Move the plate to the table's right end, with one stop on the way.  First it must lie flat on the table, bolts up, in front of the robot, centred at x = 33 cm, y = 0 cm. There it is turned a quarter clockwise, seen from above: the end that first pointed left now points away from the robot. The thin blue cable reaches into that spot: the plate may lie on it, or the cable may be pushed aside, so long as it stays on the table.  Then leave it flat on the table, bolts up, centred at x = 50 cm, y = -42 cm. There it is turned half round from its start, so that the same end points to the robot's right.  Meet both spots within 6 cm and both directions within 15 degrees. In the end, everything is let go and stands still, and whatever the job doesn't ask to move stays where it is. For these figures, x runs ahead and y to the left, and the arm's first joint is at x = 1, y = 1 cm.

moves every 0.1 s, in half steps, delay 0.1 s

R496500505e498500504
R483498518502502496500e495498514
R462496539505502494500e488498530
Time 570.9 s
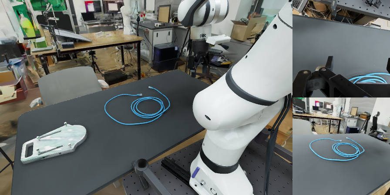C533 R565584423509597478423493436088e568474327

R431492568511504489500e478498550
R399490595516506485500e464498571
R364492615519506483500e447500591
R327496623523508480500e430504606
R288504625527508482500e411512614
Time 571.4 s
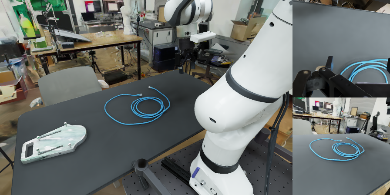C533 R546582435516598487422505438088e562474335

R249512617531508484500e392520616
R313514585521506489500e414520588
R287520570522506493500e403528584
R255526555528506497500e389538575
R304516544524504499500e410532554
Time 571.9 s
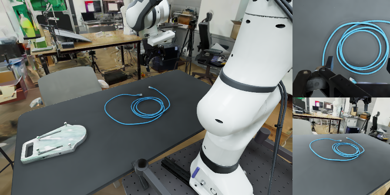C533 R504585447521598501421518442088e547477349

R253526516528504501500e387542546
R215538487529504505500e370554537
R281530491524504505500e396546529
R244544455522504509500e379558520
R217556417522504516500e368572508
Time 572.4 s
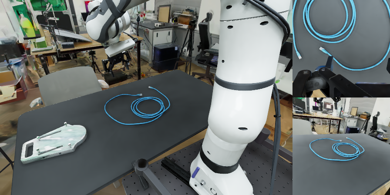C533 R461590442518597513420522444088e530483354

R281542438518504514500e397558503
R256556392517502515500e386570489
R247566357515504519500e382580477
R306548392512504516500e410566481
R297558353510504520500e404576467
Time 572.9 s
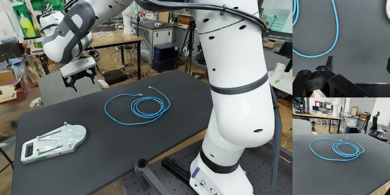C533 R417601418508597521417518447088e511493352

R300564328507504522500e407582458
R348546374506504518500e430564468
R350554348503504518500e428572459
R359556339502504519500e432574454
R362558323500504520500e437578450
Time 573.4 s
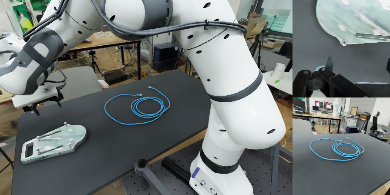C533 R387612386498598522415510448088e497504344

R379556326499504518500e443574448
R405546359499504516500e454564457
R433530413500504513500e468548472
R454512467502504509500e481530489
R471500502503504508500
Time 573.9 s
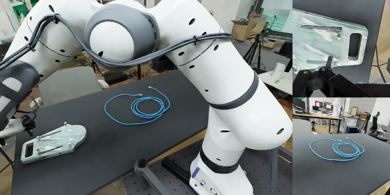C533 R371622355491598520414502449088e489514335

R479492516502502506500
R484492515
R485492514
R487494510
R489496506
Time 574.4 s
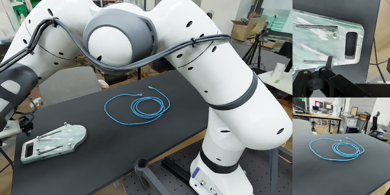C533 R369622355489597520414501450088e488516335

R492500503
R496502501
hold
hold
hold
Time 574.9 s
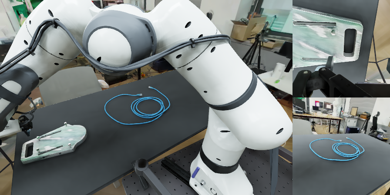C533 R367622356488597521414500450088e488516335

hold
hold
R494510499500502500460
R490520500500502500460
R478546504500502500460
R470570508502502499462
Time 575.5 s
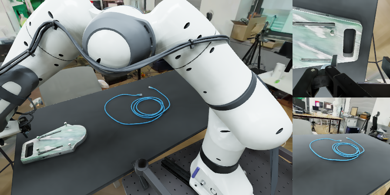C533 R367623356488597521413500450071e487518335

R467578510502502499471
R470586513500502500481
R472582516501500502490
R476572518
R479558516
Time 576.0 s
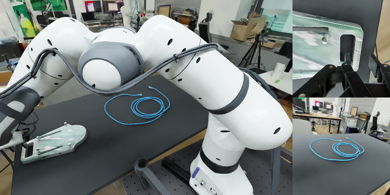C533 R364637358489597521413500451037e482529336

R483536511
R484528509
R486522508
R488520507
R490520507
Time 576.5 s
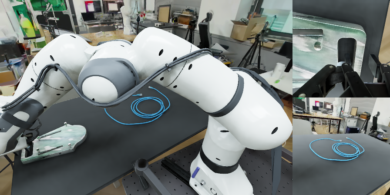C533 R362645359488597521413500451037e480536337

R492520506
R492520506
R492520506
R492516506
R494512505
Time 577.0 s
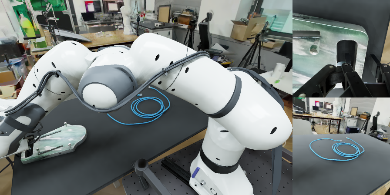C533 R361649360489597521412500452037e479540338

R495506504
R497500502
R497498502
R497498502
hold
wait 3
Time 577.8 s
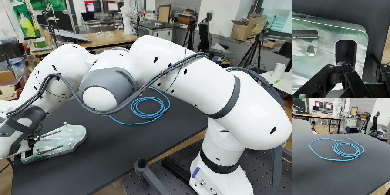C533 R360650361488597521412500452037e479542338

hold
hold
hold
hold
hold
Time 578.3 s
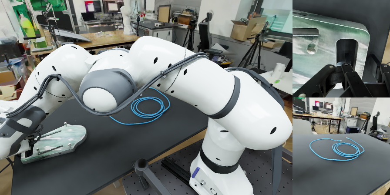C533 R360650361488597521413500451037e479542338

hold
R502500499499502498463
R502500499499502498463
R502500499499502498466
R502500499499502498476
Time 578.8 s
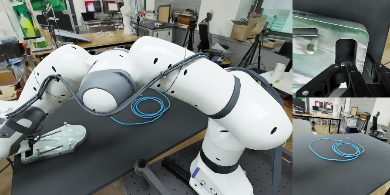C533 R360650361488597522413500450020e479542337

R502500496497502500485
R502500496497502500485
R502500496497502500485
R502500496
R502500496
R502500496
R502500496
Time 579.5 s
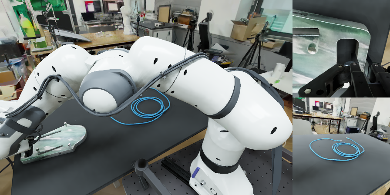C533 R360650361488597521413500451016e479542337

R503490498
R506478498
R513478500499502498490
R521476501500504500490
R535476506500506500490
R549476511500510500490
R562476515502512499490
R576476520500516497490
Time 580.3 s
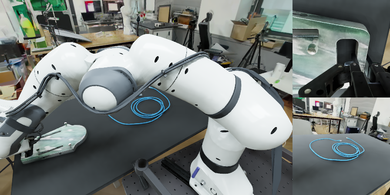C533 R361649361488597521412499452016e480540338

R587476524503516498490
R593476527503516498490
R609476530503518498490
R622474530503520498490
R607474524503516498490
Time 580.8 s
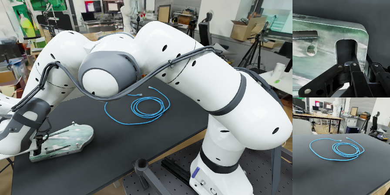C533 R370649364490597521409499460016e482531338

R615472522503516498490
R620472522503516500490
R609472517503514500490
R619472517503514498490
R626472517503516498490
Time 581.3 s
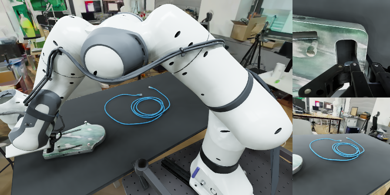C533 R383649368492597521405499468016e486521338

R618470513504514499490
R625470512504514499490
R630470511503512500490
R624470511503510500490
R630470511503510500490
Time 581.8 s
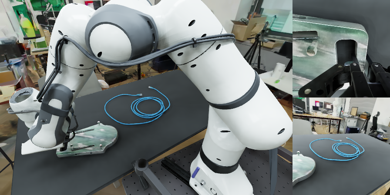C533 R398649371495597522403500476016e490512336

R633470512504510499490
R629470510504510499490
R631470510503510500490
R633470509503510500490
R629472507503508500490
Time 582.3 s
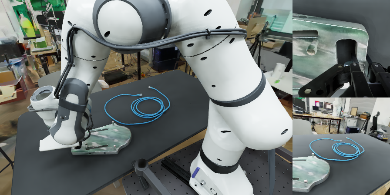C533 R416649375497597523401501484016e496504336

R633472509503510500490
R633474509501510502490
R630474509501510502490
R631474510498512501490
R631476513498512501490
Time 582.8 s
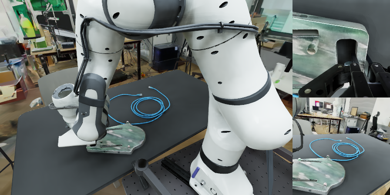C533 R432649379499597524400501492015e501498335

R628476513498514501490
R626478520500516503490
R624480521500518503490
R620482522498518501490
R615482525498522501490
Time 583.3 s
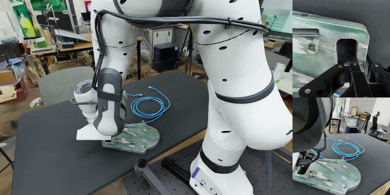C533 R452648387503597525400501505015e506494337

R612482530497524502490
R606484533497526502490
R602484538498528504490
R598486543496532505490
R592486545496532505490
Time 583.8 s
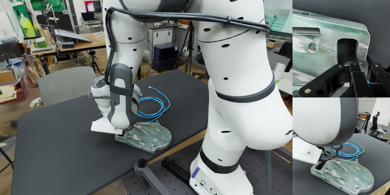C533 R467648397508596526403502523015e508492340

R589486547496534505490
R588486549496536505490
R589488547495538504490
R586488547495540504490
R588488546495542504490
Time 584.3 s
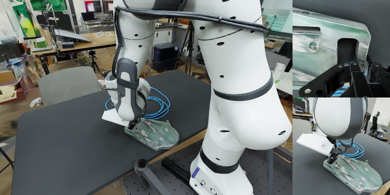C533 R479648409512596523410501543015e510492345

R587488544497542502490
R588488543497542502490
R586488540496542501490
R568488526497532500490
R563490520497528500490
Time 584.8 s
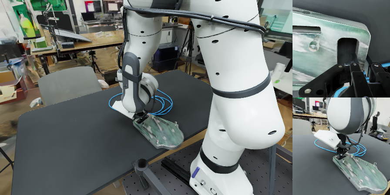C533 R493648420517597519426500567015e513492352

R557492515498526501490
R554494511498524501490
R551494511497522500490
R547496509497518500490
R540496507497516500490
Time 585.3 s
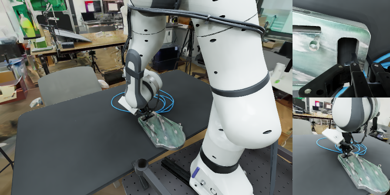C533 R500648424519597516437500578015e514491355

R536498505497512500490
R534498502497510500490
R533500500497510500490
R530502500499508498490
R529502498499508498490
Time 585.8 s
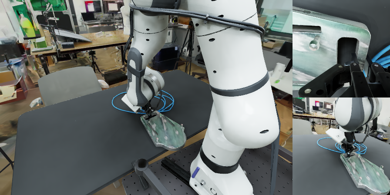C533 R504648426520597514443500582015e515492356

R523502497
R522502496
R519502495
R518500494
R518500494
R518500494
R516500495
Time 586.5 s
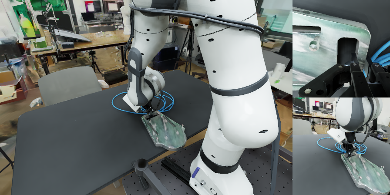C533 R505648427520597514445500584015e515492357

R515500493
R512500493
R508500491
R505500494
R502498493
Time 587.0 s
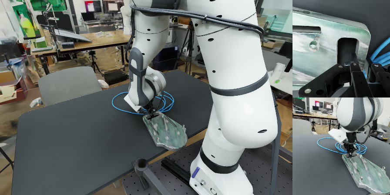C533 R507649426521597513445501584015e516492357

R499498496
R499496498
R497496500
R496494501
R496494501
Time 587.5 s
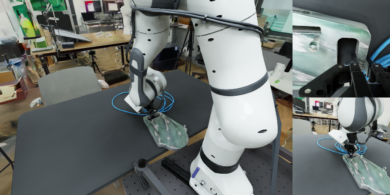C533 R508649426522597513445501583015e516492357

R496496501
R496496501
R496496501
R496496501
R497500500500500503518
R500502500500500503518
R500502500500500503518
R500504500501500502510
R497506500
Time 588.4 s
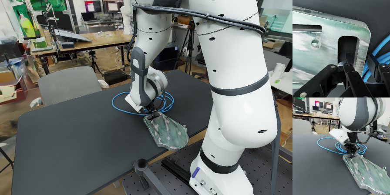C533 R508648426521597513445500584034e517491357

R496508501
R496508501
R497508502
R497508502
R498508501
R498508501
R498508501
R498508501
R498508501
R498506501
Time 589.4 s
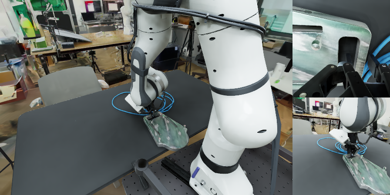C533 R508648425520597513445500583034e517491357

R498502504
R498500504
R496498505
R495498504
hold
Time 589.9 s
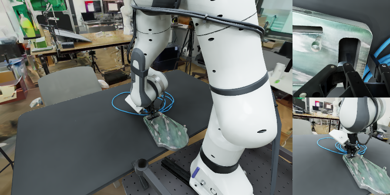C533 R508649426520597514444500583034e516491358

hold
hold
hold
hold
hold
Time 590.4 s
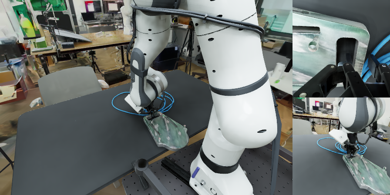C533 R508649426520597514445500583034e516492358

R502502499499500498467
R502506499499500498467
R506494501499502498470
R511484504497506500479
R524482512498514501485
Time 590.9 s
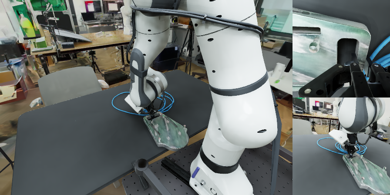C533 R508649426521597513445500584015e516492358

R537482519500522500485
R558484529500532500485
R574484534500540500490
R588486539498546501490
R594488541498548501490
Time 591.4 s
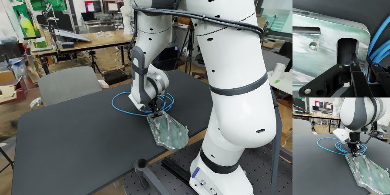C533 R516648430523597510461500592015e517492360

R599490540498548501490
R599492537500546500490
R598492539500544500490
R599492540502542499490
R601492543502542499490
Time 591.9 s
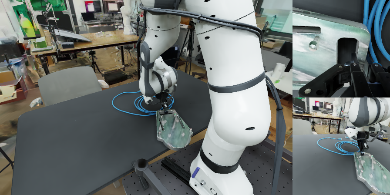C533 R532648435524597502488501599015e522492366

R605492545502540499490
R602492548502538499490
R602490551502538499490
R603490552503536500490
R602492551503534500490
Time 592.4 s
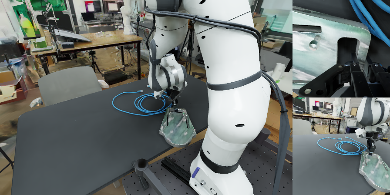C533 R548648439524597496510502599015e525493371

R603490555504532499490
R604490557503532498490
R603492555503530498490
R605492558502530499490
R605492561502528499490
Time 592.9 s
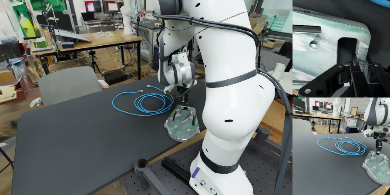C533 R565649445522597491533502594015e530497379

R605490561502528499490
R605490565503526498490
R605490568503526498490
R602490568503524498490
R602490571503524498490
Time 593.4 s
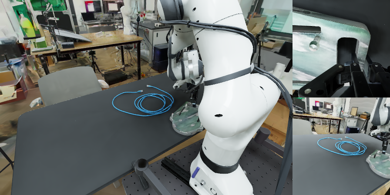C533 R580649452520597487548502588015e535500386

R602490578503524498490
R598490576503524498490
R599490580503524498490
R599490583502524496490
R590490577502522496490
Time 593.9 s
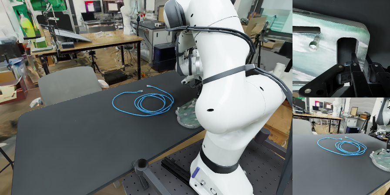C533 R594649461518597484560502580015e541507393

R587490584502522496490
R587492587502524496490
R575492578504520495490
R576490586504522495490
R575490591504522495490
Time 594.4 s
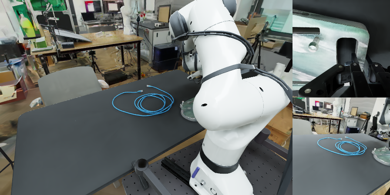C533 R607649473516597481569503572015e547516401

R561490577503518498490
R557490575505516496490
R552492571505516496490
R548490569505516496490
R548490572505516496490
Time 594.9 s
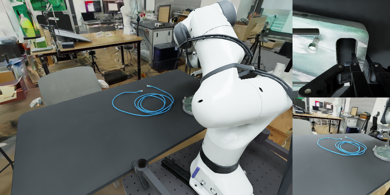C533 R613649482515597480574503567015e552523405

R546490573505516496490
R546490573505516496490
R542490571503516498490
R539490568503516498490
R537490568505514496490
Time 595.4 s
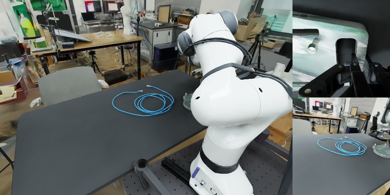C533 R618649491514597478578503562015e558532409

R534490564506514498490
R532490561506514498490
R531490557506514498490
R526490548506512498490
R524490545506510498490
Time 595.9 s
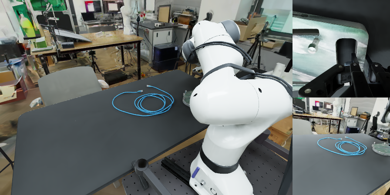C533 R620649498513597478581503559015e564541410

R523490540505510496490
R522490539505510496490
R524490537506512498490
R524490537506512498490
R523490533506510498490
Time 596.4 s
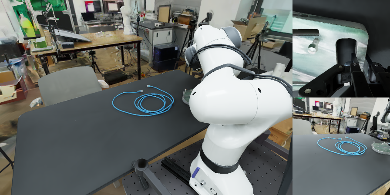C533 R620649501512597477582503558015e567546411

R522492531508510497490
R521492527508510497490
R520494523506510495490
R520494520505508496490
R519494518505508496490
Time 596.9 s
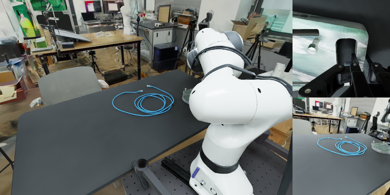C533 R621649503512597477582503557015e570549411

R521494517506508498490
R519494515508508497490
R519494515508510497490
R518494514505508496490
R517494512505506496490
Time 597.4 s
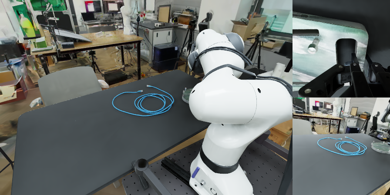C533 R621649504512597478583503555015e571551411

R512494509
R508494504
R504494502
R503494500
R504494499
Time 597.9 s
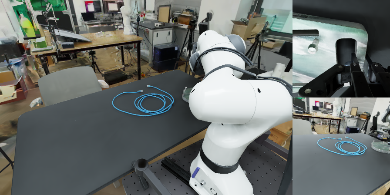C533 R623649505512597479585501553015e573552411

R502498499500498497520
R500500500500498497520
R499488498499498498520
R497478490496498501512
R497458482496498501500
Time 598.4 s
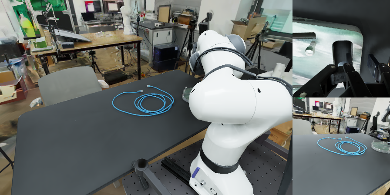C533 R623647508513597482585498553036e573552411

R497440477493498500500
R494420469491498502526
R488410459490500503526
R480408445488500504540
R476412435486498505540
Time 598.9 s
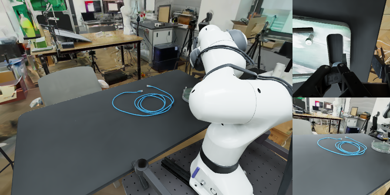C533 R625636511515598485585495553052e572547410

R474426429486498508531
R472440428486496508522
R476466433486496508513
R480486437486496508505
R482500443486496508500
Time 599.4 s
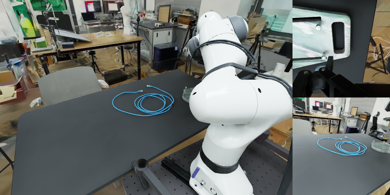C533 R624623508516598485585495552088e568536409

R484506447488496507500
R485504451488494507500
R485502454488494507500
R487502457489496506500
R494508459491500504500
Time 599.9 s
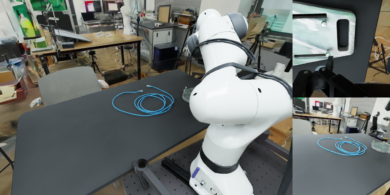C533 R621621506514597483584497554088e566533408

R502516463492502503500
R507518472494502502500
R508516484
R506510495
R502504503
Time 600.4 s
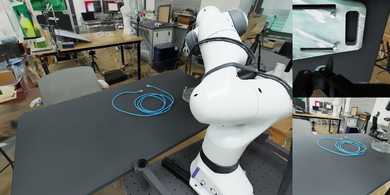C533 R621623501512597479584501554088e565530408

R502500509
R502498509
R502498509
R502498509
R502500509
R502500509
R502502506
R502502506
R502504503
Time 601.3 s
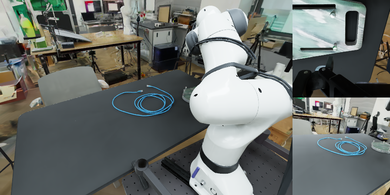C533 R621623501513597479584501554088e565530408

R502504503
R501504502
R501504502
R501504502
R501504502
R501504502
R501504502
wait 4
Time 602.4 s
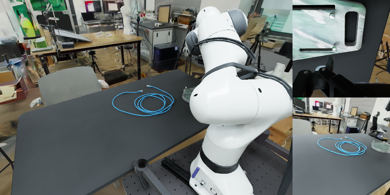C533 R621623501513597479584500554088e565530408

hold
hold
hold
hold
hold
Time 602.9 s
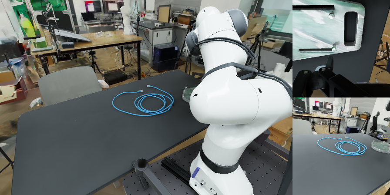C533 R621623502513597480584500554088e565530408

done
